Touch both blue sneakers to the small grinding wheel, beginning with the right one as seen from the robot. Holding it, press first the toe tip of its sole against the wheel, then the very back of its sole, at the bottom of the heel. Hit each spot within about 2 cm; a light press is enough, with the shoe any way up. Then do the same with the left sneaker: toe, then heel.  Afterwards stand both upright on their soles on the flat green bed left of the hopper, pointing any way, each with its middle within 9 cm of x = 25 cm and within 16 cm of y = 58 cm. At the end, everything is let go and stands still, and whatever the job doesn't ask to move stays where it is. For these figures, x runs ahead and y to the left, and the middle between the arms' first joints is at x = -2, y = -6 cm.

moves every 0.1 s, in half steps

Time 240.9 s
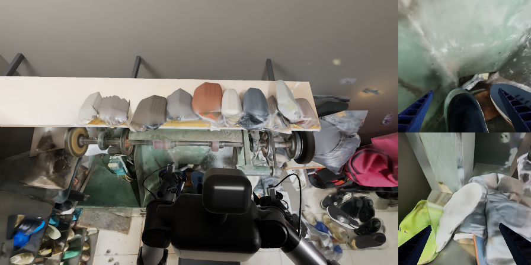C561 R590820331480558579597503523104e615736225 L460819364514557581598500483103e443778243

L511496495492500495500
L521492492485502490500
L539482488478502484500e461510542
L550480481470502481500e450512559
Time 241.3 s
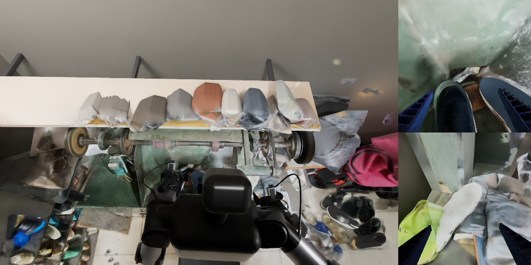C561 R590820331480558579597503523104e615736225 L465818360520567571598488484103e441779248

L570482467462504478500
L581486458456502475500
L592496445454496475500
L599506436454492477500e512516562
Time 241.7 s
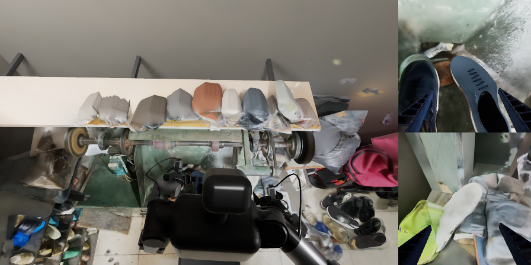C561 R590820331480558579597503523104e615736225 L482818349532582547594467494103e442784261

L594520431461492484500e502506536
L577530432469494491500
L562530442477494494500
L545524454482494496500e498500504
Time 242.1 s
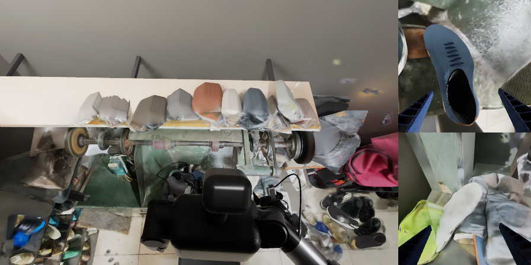C561 R590820331480558579597503523104e615736225 L497823337536588532591460507103e445785265

L521514474490498499500e481498508
L505504492
hold
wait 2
L502508500501498508500
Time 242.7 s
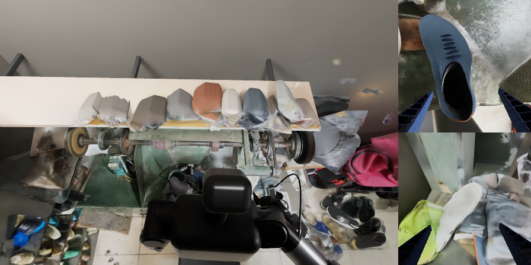C561 R590820331480558579597503523104e615736225 L498824335535589530592461509103e443785266

L502516500502496516500
L508524499502496522500e496502536
L510532499501494528500e497504552
L508550503502496536500
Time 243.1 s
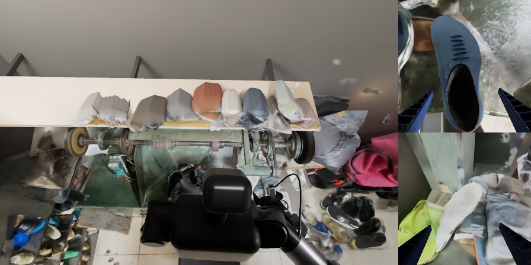C561 R590820331480558579597503523104e615736225 L498830336516593532597479513103e444786272

L512562503504494541500
L511568507501496530500
L507566511500498518500e512500537
L497552514501498510500e492498535
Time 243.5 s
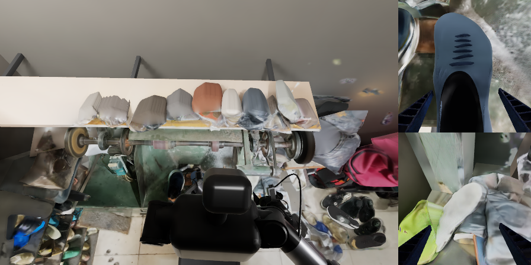C561 R590820331480558579597503523104e615736225 L500843338498594534599497516103e450787278

L497538514
L499524510
L499518506
L500510504500498500460e490496519
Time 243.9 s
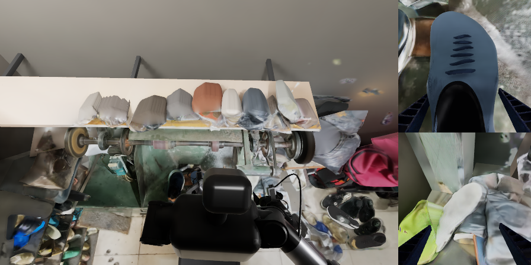C561 R590820331480558579597503523104e615736225 L500848339496594534599498516097e449786281

L498504502500498500460e490496519
L500498502500502500460
L502498502500500500460
L502498502500500500460
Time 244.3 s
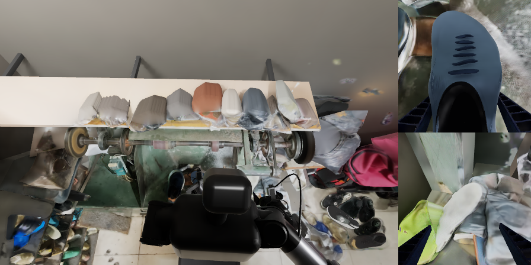C561 R590820331480558579597503523104e615736225 L499848339496594534599498516087e448786283

L502500502500500500460
hold
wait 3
L500490500
L500480500
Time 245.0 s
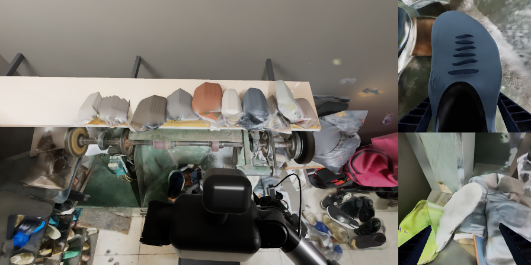C561 R590820331480558579597503523104e615736225 L499847339496594534599499516087e447786283

L500464502501498492490
L500454502501498486490e469494511
L492446503499496474490e446490500
L489438507498496464490
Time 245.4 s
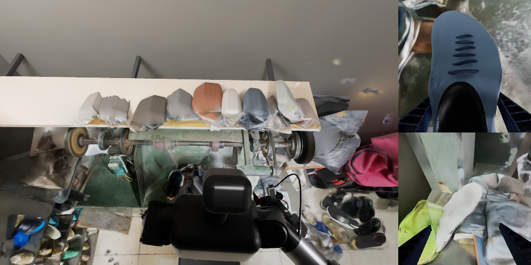C561 R590820331480558579597503523104e615736225 L499838340509594532597485518087e441784283

L487434509499490456490
L485434507495488451490
L485430505491488449490
L483428506491486451490
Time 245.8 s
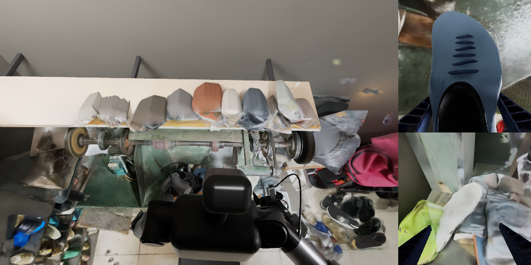C561 R590820331480558579597503523104e615736225 L498824340540587528584453526087e430781276

L488418503485486452490
L488408501481484454490
L492390499476484457490
L497380492470486463490
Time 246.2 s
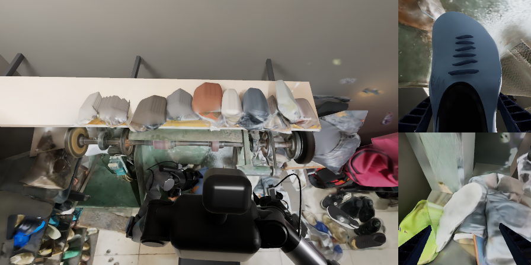C561 R590820331480558579597503523104e615736225 L497804338565574519561435545087e424779275

L501368494467488466490
L503364492465488470490e457468568
L501364492465490472490e443454568
L497366490466492474490
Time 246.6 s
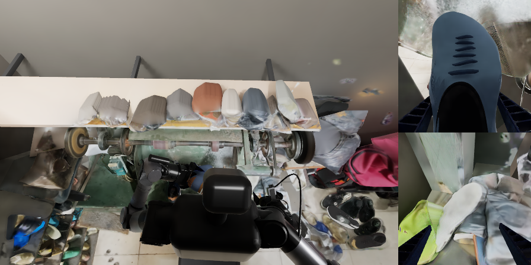C561 R590820331480558579597503523104e615736225 L498776335579561506542439567087e417773287

L493366489465492470490
L489366489465492468490e461458530
L481372492465490464490e457462508
L475376491468488462490
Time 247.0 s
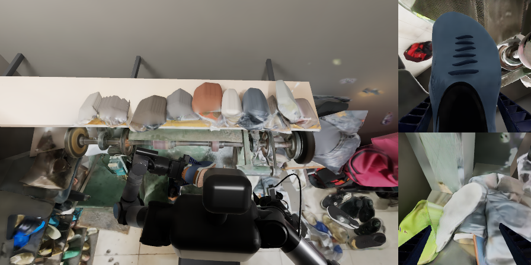C561 R590820331480558579597503523104e615736225 L496748332592540497524451584087e411767293

L471380491468488460490
L469384493470488459490
L469386493470490457490
L469386491470492455490
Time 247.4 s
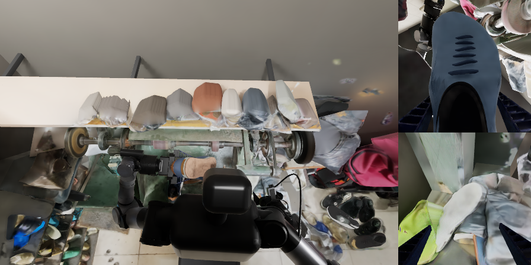C561 R590820331480558579597503523104e615736225 L490724330599510498505466594087e411767290

L473400491476494461490
L479414492479496468490e496500483
L487434491484498476490e493498487
L493454493488500485490
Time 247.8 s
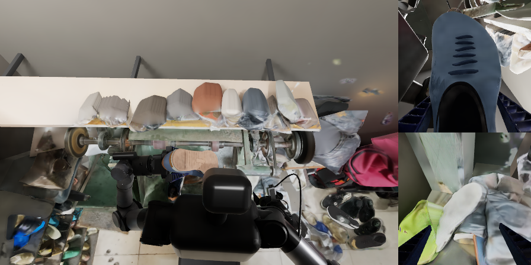C561 R590820331480558579597503523104e615736225 L486708329599488501497480598087e411768287

L496476496493502493490
L500494498
hold
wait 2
L512500499
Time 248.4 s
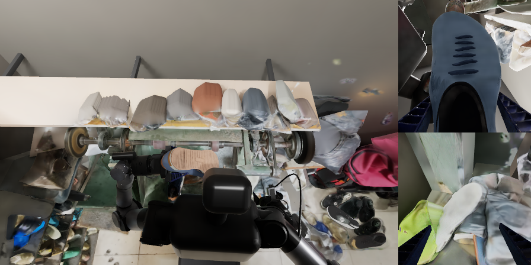C561 R590820331480558579597503523104e615736225 L486706328599487501497482598087e411768287

L524500498
L526500497
L521500496502500498490
L514500497
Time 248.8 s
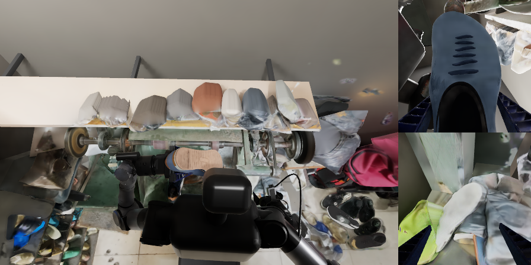C561 R590820331480558579597503523104e615736225 L490706328599486501497481598087e411769288

L510500497
L506500499
L504502498
L504504498
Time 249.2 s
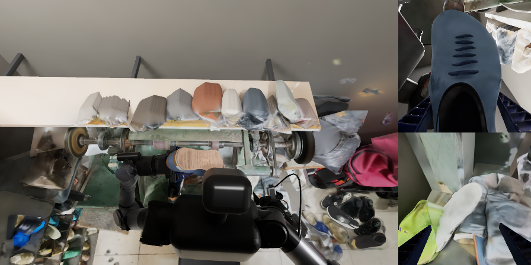C561 R590820331480558579597503523104e615736225 L491705328599485501497481598086e412769288

L504504498
L504504498
L504504498
L504504498
L504504498
L504504498
L502506498
L502506500
L504506500
L502504500
L494512501499500508490
L487520505499500512490
L491530511498500520490
L500542516497500530490
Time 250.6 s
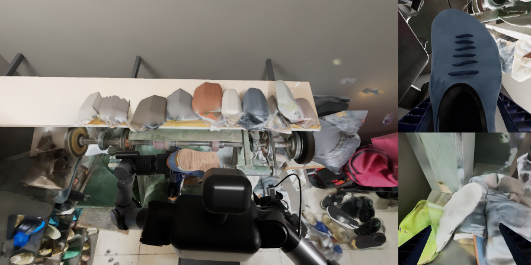C561 R590820331480558579597503523104e615736225 L490711329600498500499482598086e408765289

L512558517496502542490
L520568516495502548490
L523574514495500552490
L523574510494500554490
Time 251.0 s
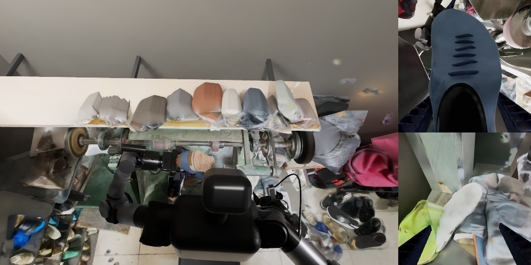C561 R590820331480558579597503523104e615736225 L494726333595532500505487599086e400750296

L522574502496500556490
L520574500496498556490
L517572496496496554490
L513570491496496554490
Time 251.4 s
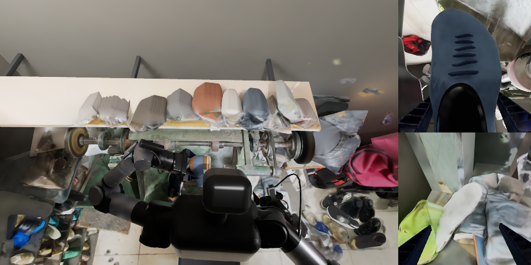C561 R590820331480558579597503523104e615736225 L498741333574567500506493600086e396731305

L511566487497498552490
L513560487497498548490
L515544490498498536490
L519528490502500524490
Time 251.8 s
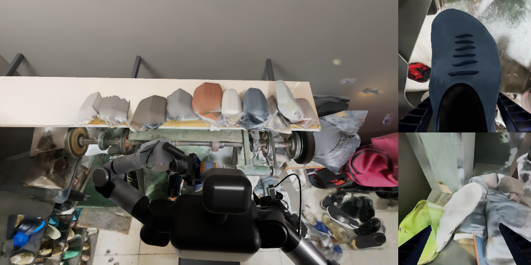C561 R590820331480558579597503523104e615736225 L500752331551586500504497600086e403718318

L517518494501500514490
L517512494501502510490
L514504497
L514500499
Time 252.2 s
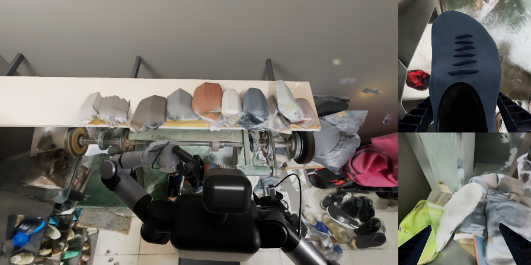C561 R590820331480558579597503523104e615736225 L503755330545589500505497600086e408717325

L510498499
L506496499
L504496500
L506496501
L506496501
L504494500
L504494500
L504496500
L504496500
L504496500
L504496500
L502496500
L502498500
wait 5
L484500498
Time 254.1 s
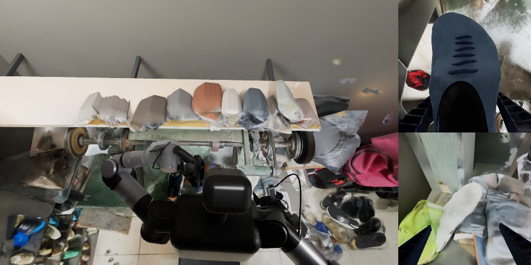C561 R590820331480558579597503523104e615736225 L503755330546589500505497600086e408717324

L466504497498500500490
L435520487495504508490
L412534477493508513490
L393548465488512519490
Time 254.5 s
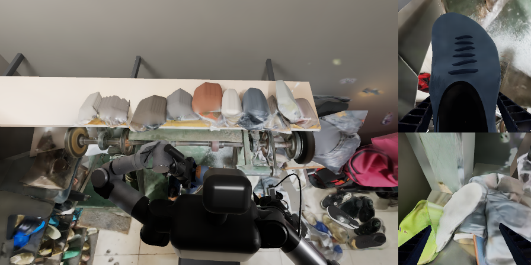C561 R590820331480558579597503523104e615736225 L491758327542591495511500599086e400716314

L380556455486516523490
L375560447481518526490
L373558443479518528490
L373554441477518528490
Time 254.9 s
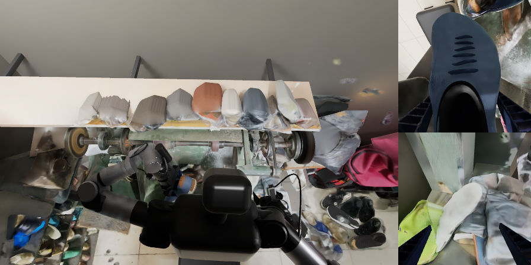C561 R590820331480558579597503523104e615736225 L467769317525595480524513596086e392712299

L371552440477516530490e485442434
L371552440477516530490e494434445
L369550442477518532490
L369552448477518530490
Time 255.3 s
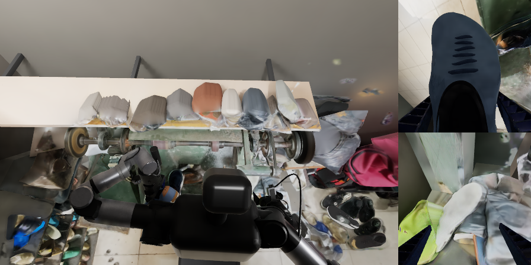C561 R590820331480558579597503523104e615736225 L442779308503594466533531589086e390704289

L370556454479518528490e494504477
L373560461483520524490e495504475
L371558465487522525490
L372558475492522521490
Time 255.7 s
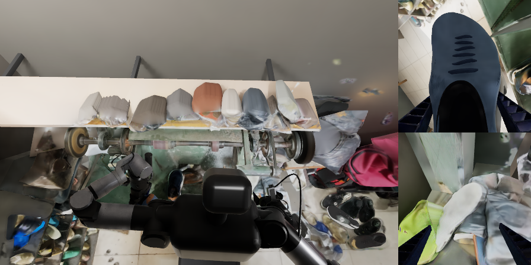C561 R590820331480558579597503523104e615736225 L416791304481591462541542581086e388708283

L371556483496524520490e494518461
L369544499509528515490e495526429
L366534510519530512490
L375522525530528505490
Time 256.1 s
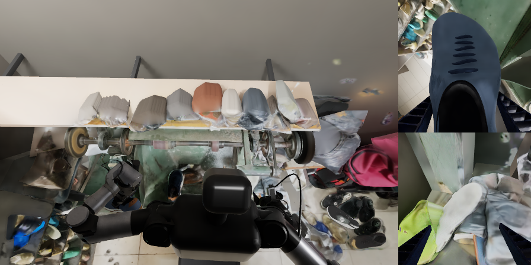C561 R590820331480558579597503523104e615736225 L390801308467592480556536575086e388716268

L385514540534528500490
L388518555536528498490e521524416
L389528563535526496490e517522448
L391544561526524497490
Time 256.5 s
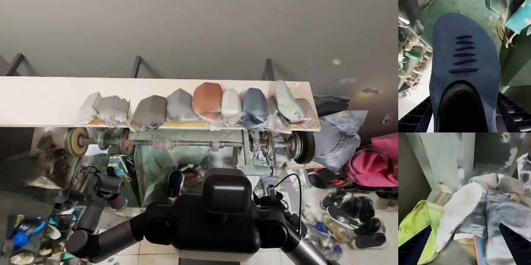C561 R590820331480558579597503523104e615736225 L368806322470594513573514567086e391724253

L395558562520520500490
L403572560514518501490
L408578557508518501490
L412582555506516501490
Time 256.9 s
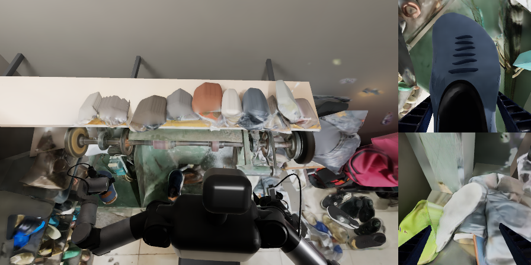C561 R590820331480558579597503523104e615736225 L349820337473592529583507556086e390732261

L414584553506514503490
L429580541504510502490
L445574528502506502490
L462554516
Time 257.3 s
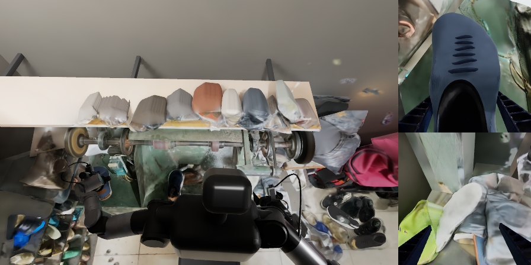C561 R590820331480558579597503523104e615736225 L336835346474590535587506549086e393744276

L477538506498500500490
L486524501
L492520495
L495514493
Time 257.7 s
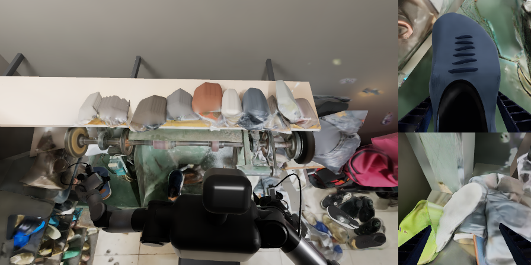C561 R590820331480558579597503523104e615736225 L333840347474590535587506549086e395748283

L499510494
L499504494498502500518
L501502494498502500518
L501502494498500500515
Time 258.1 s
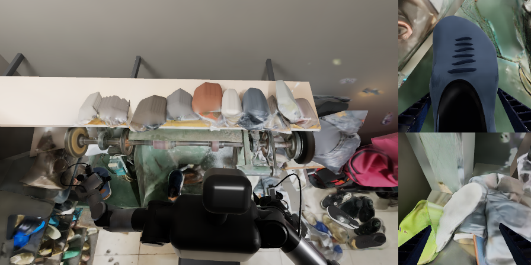C561 R590820331480558579597503523104e615736225 L333840347474590536587506548101e395749284

L501502492
L501502492
L501502492
L501502494
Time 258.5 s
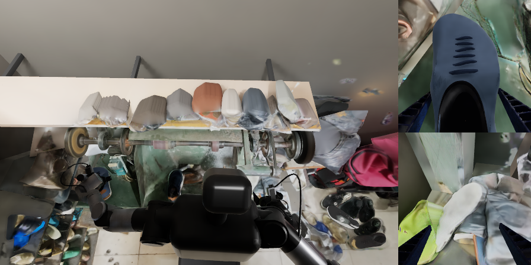C561 R590820331480558579597503523104e615736225 L333840347474590535587506548102e395749284

hold
hold
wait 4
L502492498
L505484494
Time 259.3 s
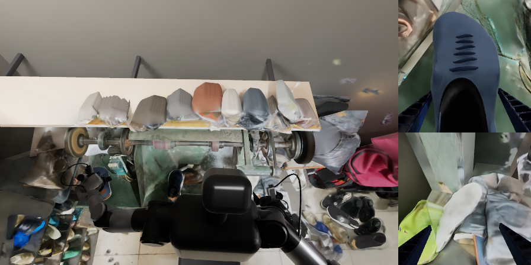C561 R590820331480558579597503523104e615736225 L334840346474590535587506548102e395748282

L509468489
L514456483
L527436477500506502500
L541420472502510504500
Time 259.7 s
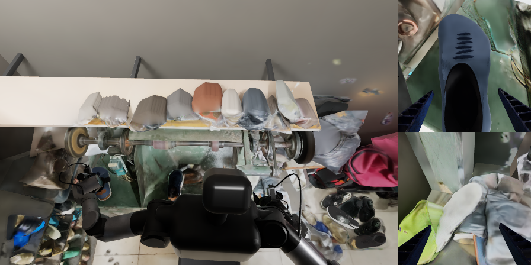C561 R590820331480558579597503523104e615736225 L337829342474590535588507548102e392740270

L560408468501518506500
L572404465501522508500
L582406464503524508500
L590412461503526506500
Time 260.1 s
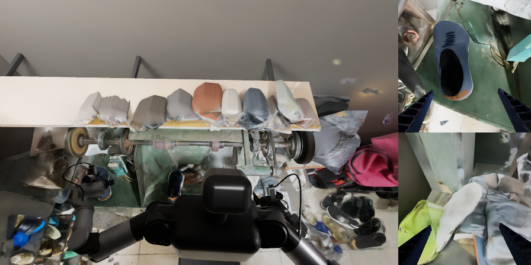C561 R590820331480558579597503523104e615736225 L352810335475588540593511534102e392725251

L599426454502524500500
L605434455500522498500
L614454451499520492500
L618472450499518488500e547496430
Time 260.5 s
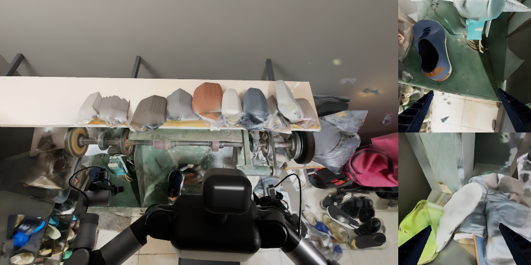C561 R590820331480558579597503523104e615736225 L374799324485589543598507520102e400719235

L618494448498514482500e544504440
L622508452496512478500
L621522454495510475500
L623532456493510473500
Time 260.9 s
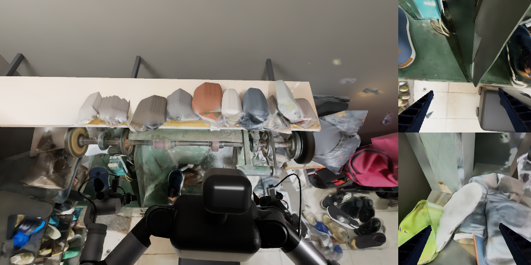C561 R590820331480558579597503523104e615736225 L399802315503591541599492511102e407720227

L624538467491510471500
L623542475491510471500
L625544499491512473500e484540522
L625542519492514477500e465554545
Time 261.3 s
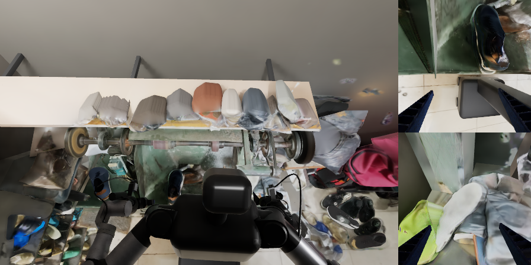C561 R590820331480558579597503523104e615736225 L424811311523592533596474506102e405725229

L618540546495514485500
L608542561495510489500
L589536572498506496500
L567534569500502502500
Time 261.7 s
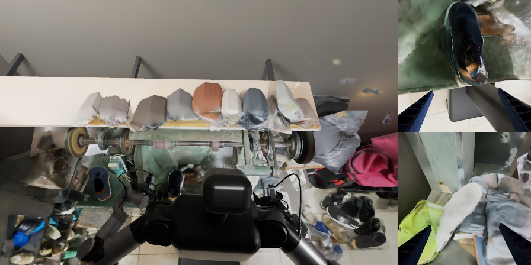C561 R590820331480558579597503523104e615736225 L443819323528592528595469503102e397738246

L549526555500500504500
L536520544500498504500
L518510524
L507502509
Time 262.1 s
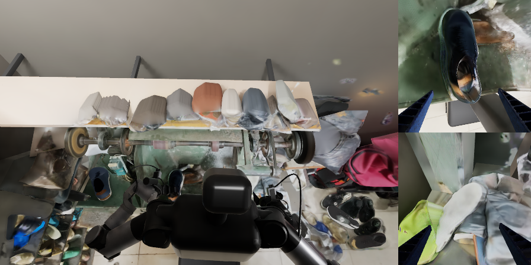C561 R590820331480558579597503523104e615736225 L449823329526592528596472504102e397748257

hold
hold
L505516507500498504500
L509534511499498506500
L520554518499498508500
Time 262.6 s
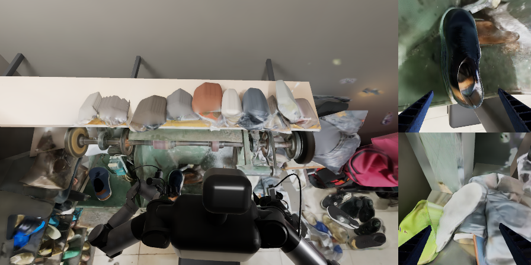C561 R590820331480558579597503523104e615736225 L449827331522593528597476505102e399752259

L522570522497496512500
L528584525495498512500
L527594527497498512500
L522584522497498508500
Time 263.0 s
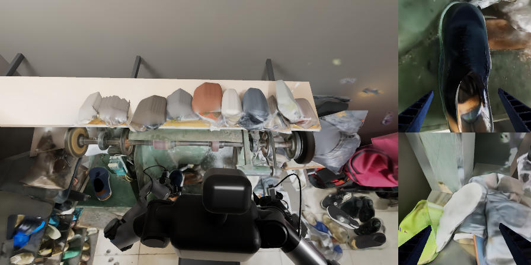C561 R590820331480558579597503523104e615736225 L454844336513595527598484507102e407765266

L518570518
L508550517
L507536511
L503524508
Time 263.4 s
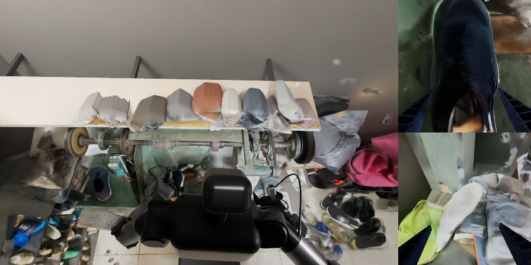C561 R590820331480558579597503523104e615736225 L455854338513596526599485508102e412770269

L503518508
L503508506500498500460
L504502504500500500460
L504500502500500500460
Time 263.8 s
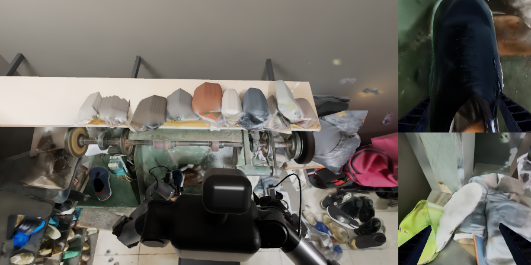C561 R590820331480558579597503523104e615736225 L455856339512596526599485508088e413771269

L504500502500500500460
L504500500500500500460
L504498500500500500460
L502498502
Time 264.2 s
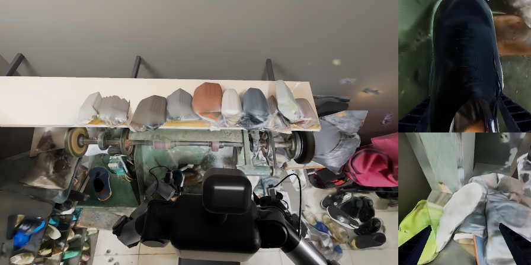C561 R590820331480558579597503523104e615736225 L456856339512596526599486508088e413771269

L502500502
hold
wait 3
L500490500
L502482500
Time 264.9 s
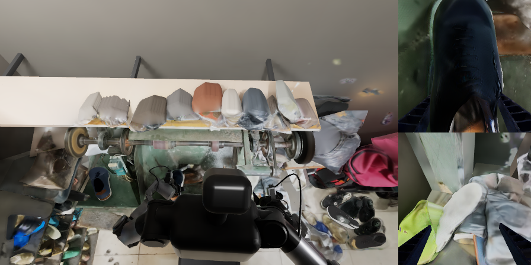C561 R590820331480558579597503523104e615736225 L456855339512596526599486508087e413771270

L504466500498498496490
L504454500497496494490
L514430501493490487490
L524412498488486481490
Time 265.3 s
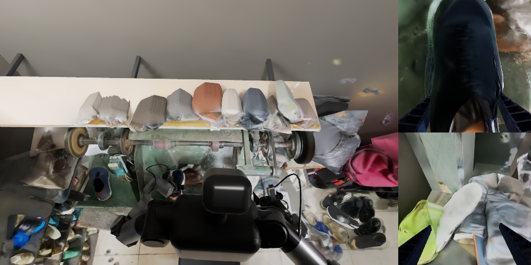C561 R590820331480558579597503523104e615736225 L459844337518596520597478514087e411770271

L536392504483482472490
L544382503479476466490
L546382505477474465490
L546388503477476465490
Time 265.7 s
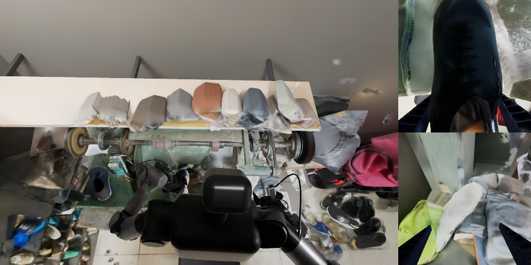C561 R590820331480558579597503523104e615736225 L469822335539592508585461536087e409768277

L548388503478476464490
L546386499476474463490e483480526
L544382499476476463490e473472525
L541380496473478465490
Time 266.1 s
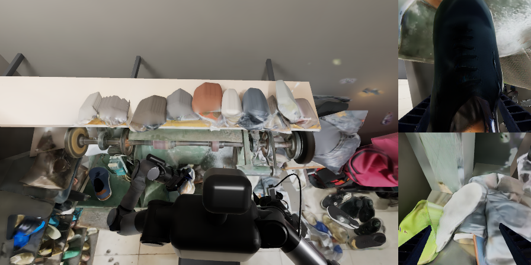C561 R590820331480558579597503523104e615736225 L480798334562578500564450558087e407765282

L539374496474478463490
L537372496474478463490e483478512
L531370495474480463490e479474510
L525370493473482465490
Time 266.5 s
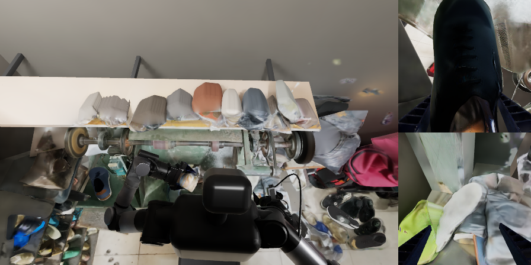C561 R590820331480558579597503523104e615736225 L488772331582558496539450578087e405763284

L519368494472484463490
L515368493472486461490
L508372497472486459490
L503374494472488457490
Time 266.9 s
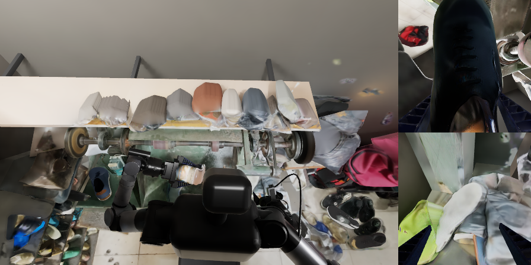C561 R590820331480558579597503523104e615736225 L491745329595531494518461590087e405763285

L497376494472490457490
L493378493470492457490
L491382493472494455490
L489386491474496455490
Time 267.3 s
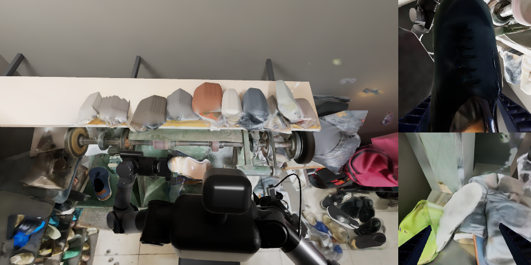C561 R590820331480558579597503523104e615736225 L490719328600498495504477597087e407765283

L489402491478496462490e504508482
L489416491481498468490e502504484
L493440493486498478490
L494454495490498483490
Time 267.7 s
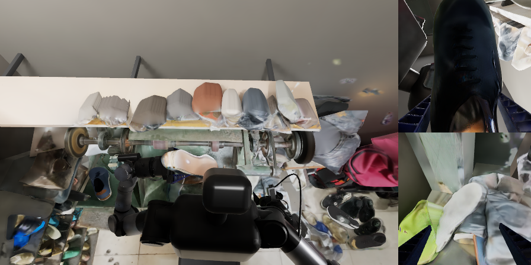C561 R590820331480558579597503523104e615736225 L488704326597477498499489599087e408767281

L496476498495500491490
L498494498
hold
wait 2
L510498499
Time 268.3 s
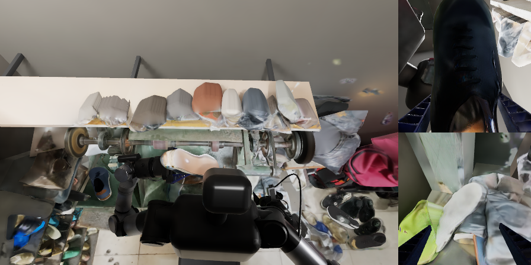C561 R590820331480558579597503523104e615736225 L488702326597474499499491600087e409767281

L522500500
L524502498
L518500498500500498490
L514498497
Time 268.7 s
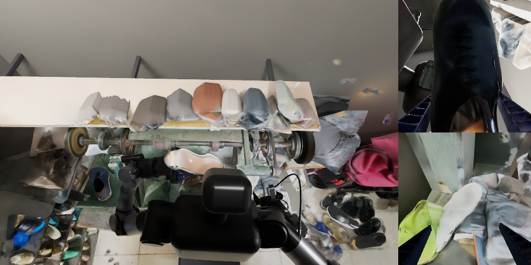C561 R590820331480558579597503523104e615736225 L492702326596474499498491600087e409768281

L512500497
L506500499
L504502498
L504504498
L504504498
L504504498
L502504498
L502504498
L502504498
L502504498
L502502498
L502502498
L502502498
hold
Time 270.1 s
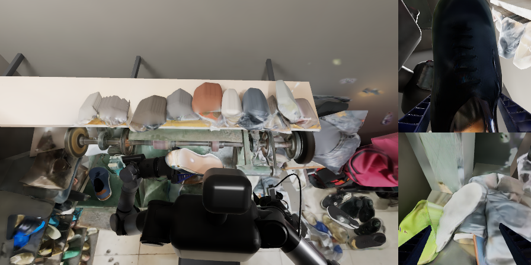C561 R590820331480558579597503523104e615736225 L493702326596473499498491600087e409768282

L496510500499502506490
L490518503499502510490
L497532512498502520490
L506542519497502528490
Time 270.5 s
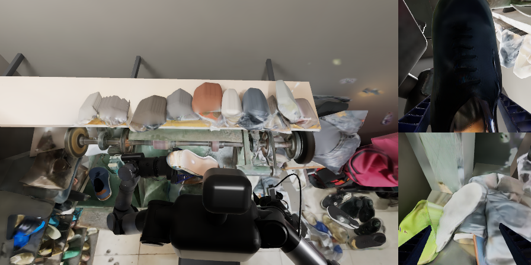C561 R590820331480558579597503523104e615736225 L493708327599484497501491600087e406764283

L522560518496502540490
L532572519495502546490
L535578516495504550490
L533578513495502552490
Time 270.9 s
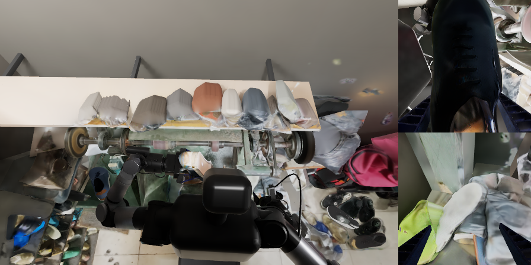C561 R590820331480558579597503523104e615736225 L499724330598519495505496600087e398750290

L527578509494500554490
L524576500494500554490
L519576496497498552490
L515574493499496552490
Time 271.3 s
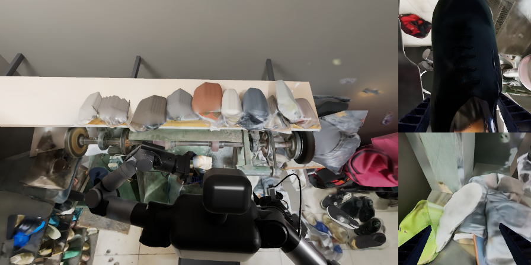C561 R590820331480558579597503523104e615736225 L504741330583555495504502600087e393730300

L513568489499496548490
L513560487499496544490
L515542488499498530490
L517526490500500520490
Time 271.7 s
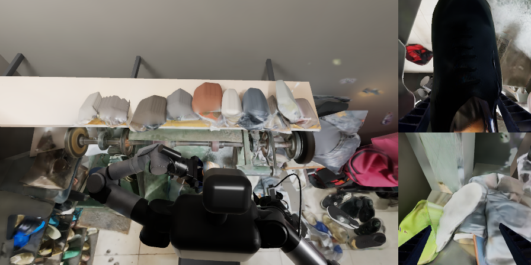C561 R590820331480558579597503523104e615736225 L506753328565576497500504600087e397718311

L519512494501500512490
L519504496501500506490
L516500500
L514500499
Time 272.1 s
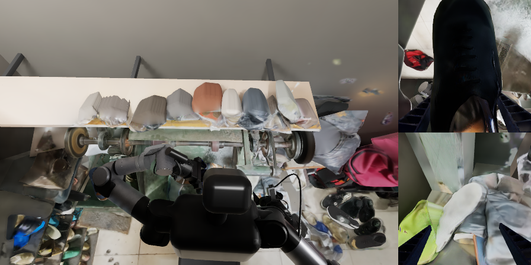C561 R590820331480558579597503523104e615736225 L508755328561579497499504600087e401718317

L510496499
L506494499
L504494500
L504494500
L504494498
L504494498
L504494500
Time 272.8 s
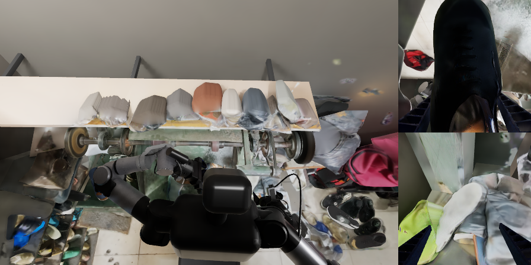C561 R590820331480558579597503523104e615736225 L509755328561579497499504600087e402718317

L504496500
L504496500
L504496500
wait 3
L484502500500502500490
L466506498
L437526489495506506490
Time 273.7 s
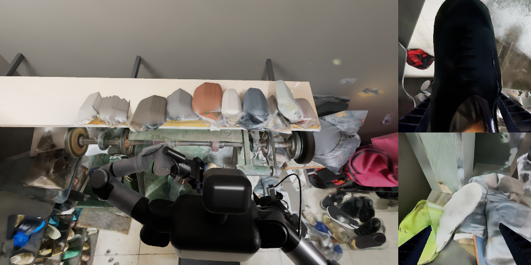C561 R590820331480558579597503523104e615736225 L505755327562578496503504600087e399717313

L420542476493514511490
L403560464491520513490
L394572455489524513490
L389580444486526515490
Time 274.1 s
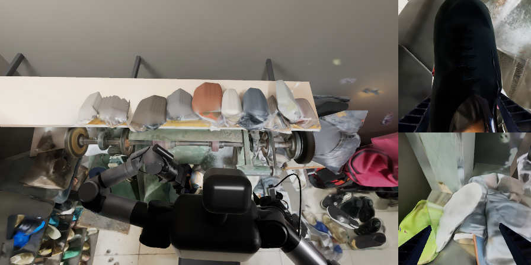C561 R590820331480558579597503523104e615736225 L487766319555582482520508598087e391715298

L392578437486528515490
L395576429488528515490
L397576425488528515490
L396572421490528517490
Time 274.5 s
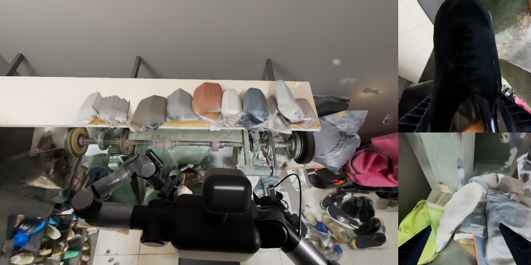C561 R590820331480558579597503523104e615736225 L467781307542585468539515591087e388713285

L396564419492528515490
L389554424494526516490
L383548428496524518490
L375540441500522522490
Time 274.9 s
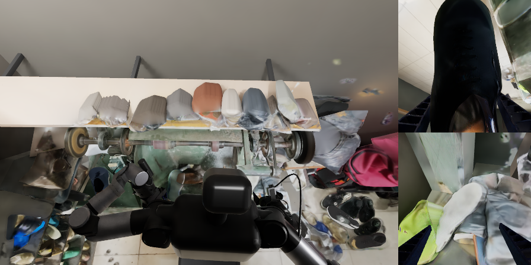C561 R590820331480558579597503523104e615736225 L444792294525589462553520582087e388720270

L370532450504522524490e508490422
L367526462507522525490e512476427
L363524468507522525490
L364528478512524519490
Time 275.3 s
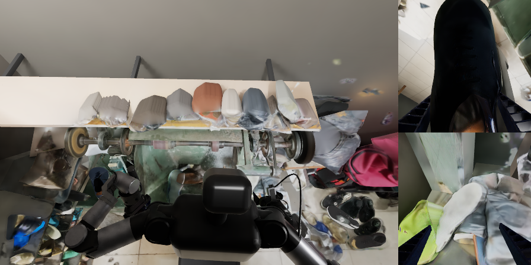C561 R590820331480558579597503523104e615736225 L417798290504595469564521574087e390719254

L365532486516528516490
L386540496519532506490e524482438
L405548504522538498490e523484450
L423554508521540492490
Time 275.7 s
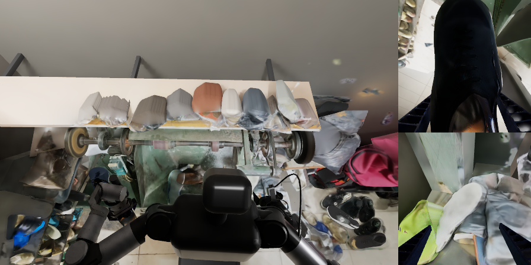C561 R590820331480558579597503523104e615736225 L395807293496599488582510556087e395720242

L444560514520538486490
L455568530520538484490
L457576544522540486490
L451578563522528500490
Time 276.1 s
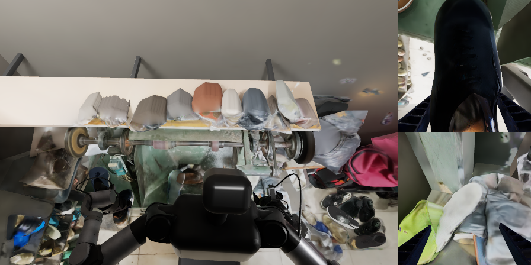C561 R590820331480558579597503523104e615736225 L385821303503600506595495530087e396727242

L446580579521516512490
L447570581516506524490
L450564573511494531490
L468552553507492525490
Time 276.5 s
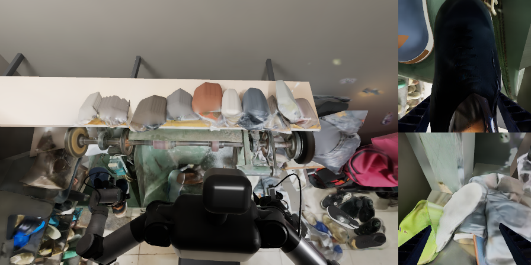C561 R590820331480558579597503523104e615736225 L373834319486597519595508529087e395737250

L484544535504494517490
L491536511499496510490
L496528504
L496522496
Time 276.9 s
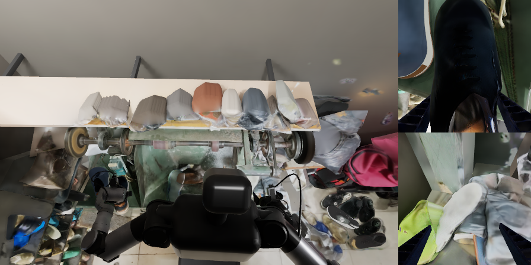C561 R590820331480558579597503523104e615736225 L372841324480596521594513531087e396744253

L497516494e508518503
L499510492498500502517e506514499
L499504492498498502517
L499502492496500502515
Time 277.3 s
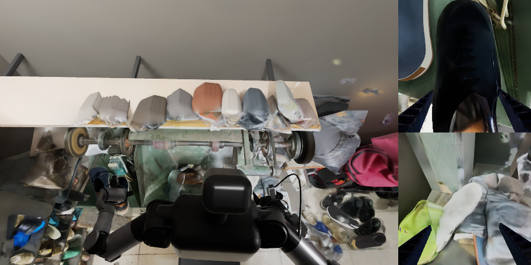C561 R590820331480558579597503523104e615736225 L371842324479595522594513532101e397746253

L501502490
L501502490
L499504490
L501504492
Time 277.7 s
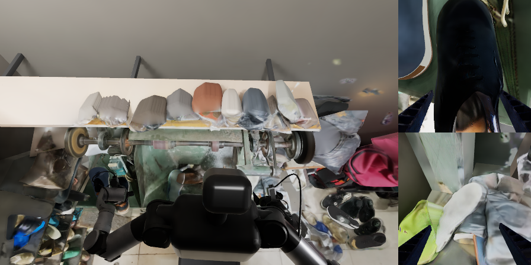C561 R590820331480558579597503523104e615736225 L372842324479596520594514531102e397746254

L499502494
hold
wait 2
L502488496
L505476494
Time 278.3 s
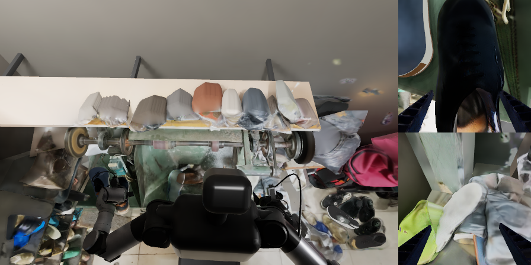C561 R590820331480558579597503523104e615736225 L372841323479596519594515531102e397744253

L509456491
L509444487
L506426479
L503412470
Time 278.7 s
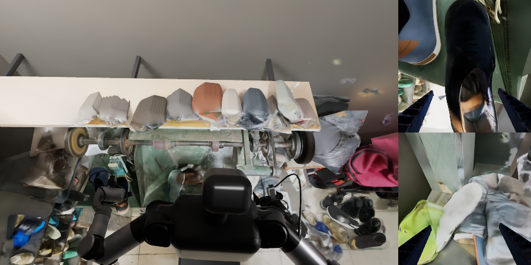C561 R590820331480558579597503523104e615736225 L373828319479596519594514532102e396737248

L498412466
L492420465
L491440471
L491456475
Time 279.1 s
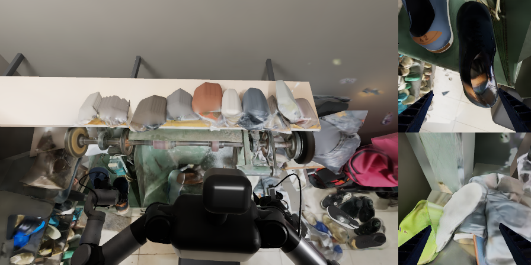C561 R590820331480558579597503523104e615736225 L372814313479596519594514531102e397728240

L495476487
L498492496
hold
hold
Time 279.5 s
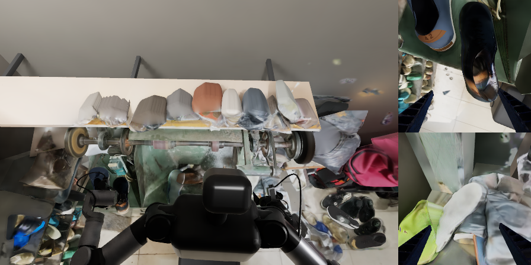C561 R590820331480558579597503523104e615736225 L371812312479596519594515531103e398727239

hold
hold
hold
hold
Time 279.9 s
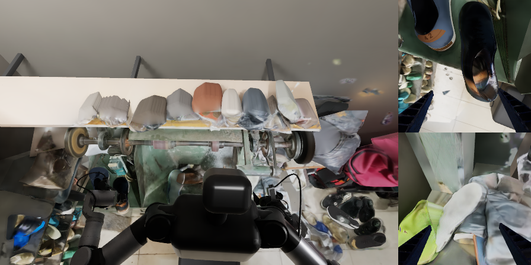C561 R590820331480558579597503523104e615736225 L372812312479596519594514531103e398727239

hold
hold
hold
hold
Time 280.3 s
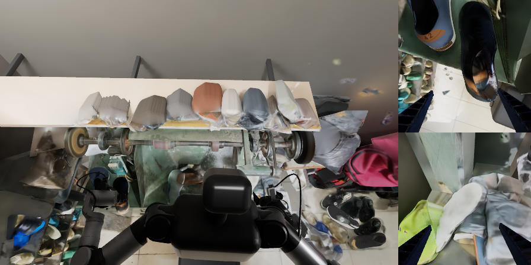C561 R590820331480558579597503523104e615736225 L372812312479596519594514531103e398727239

hold
hold
hold
hold
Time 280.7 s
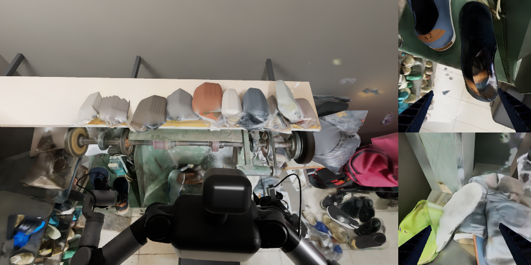C561 R590820331480558579597503523104e615736225 L372812312479596519594514531103e398727239

done
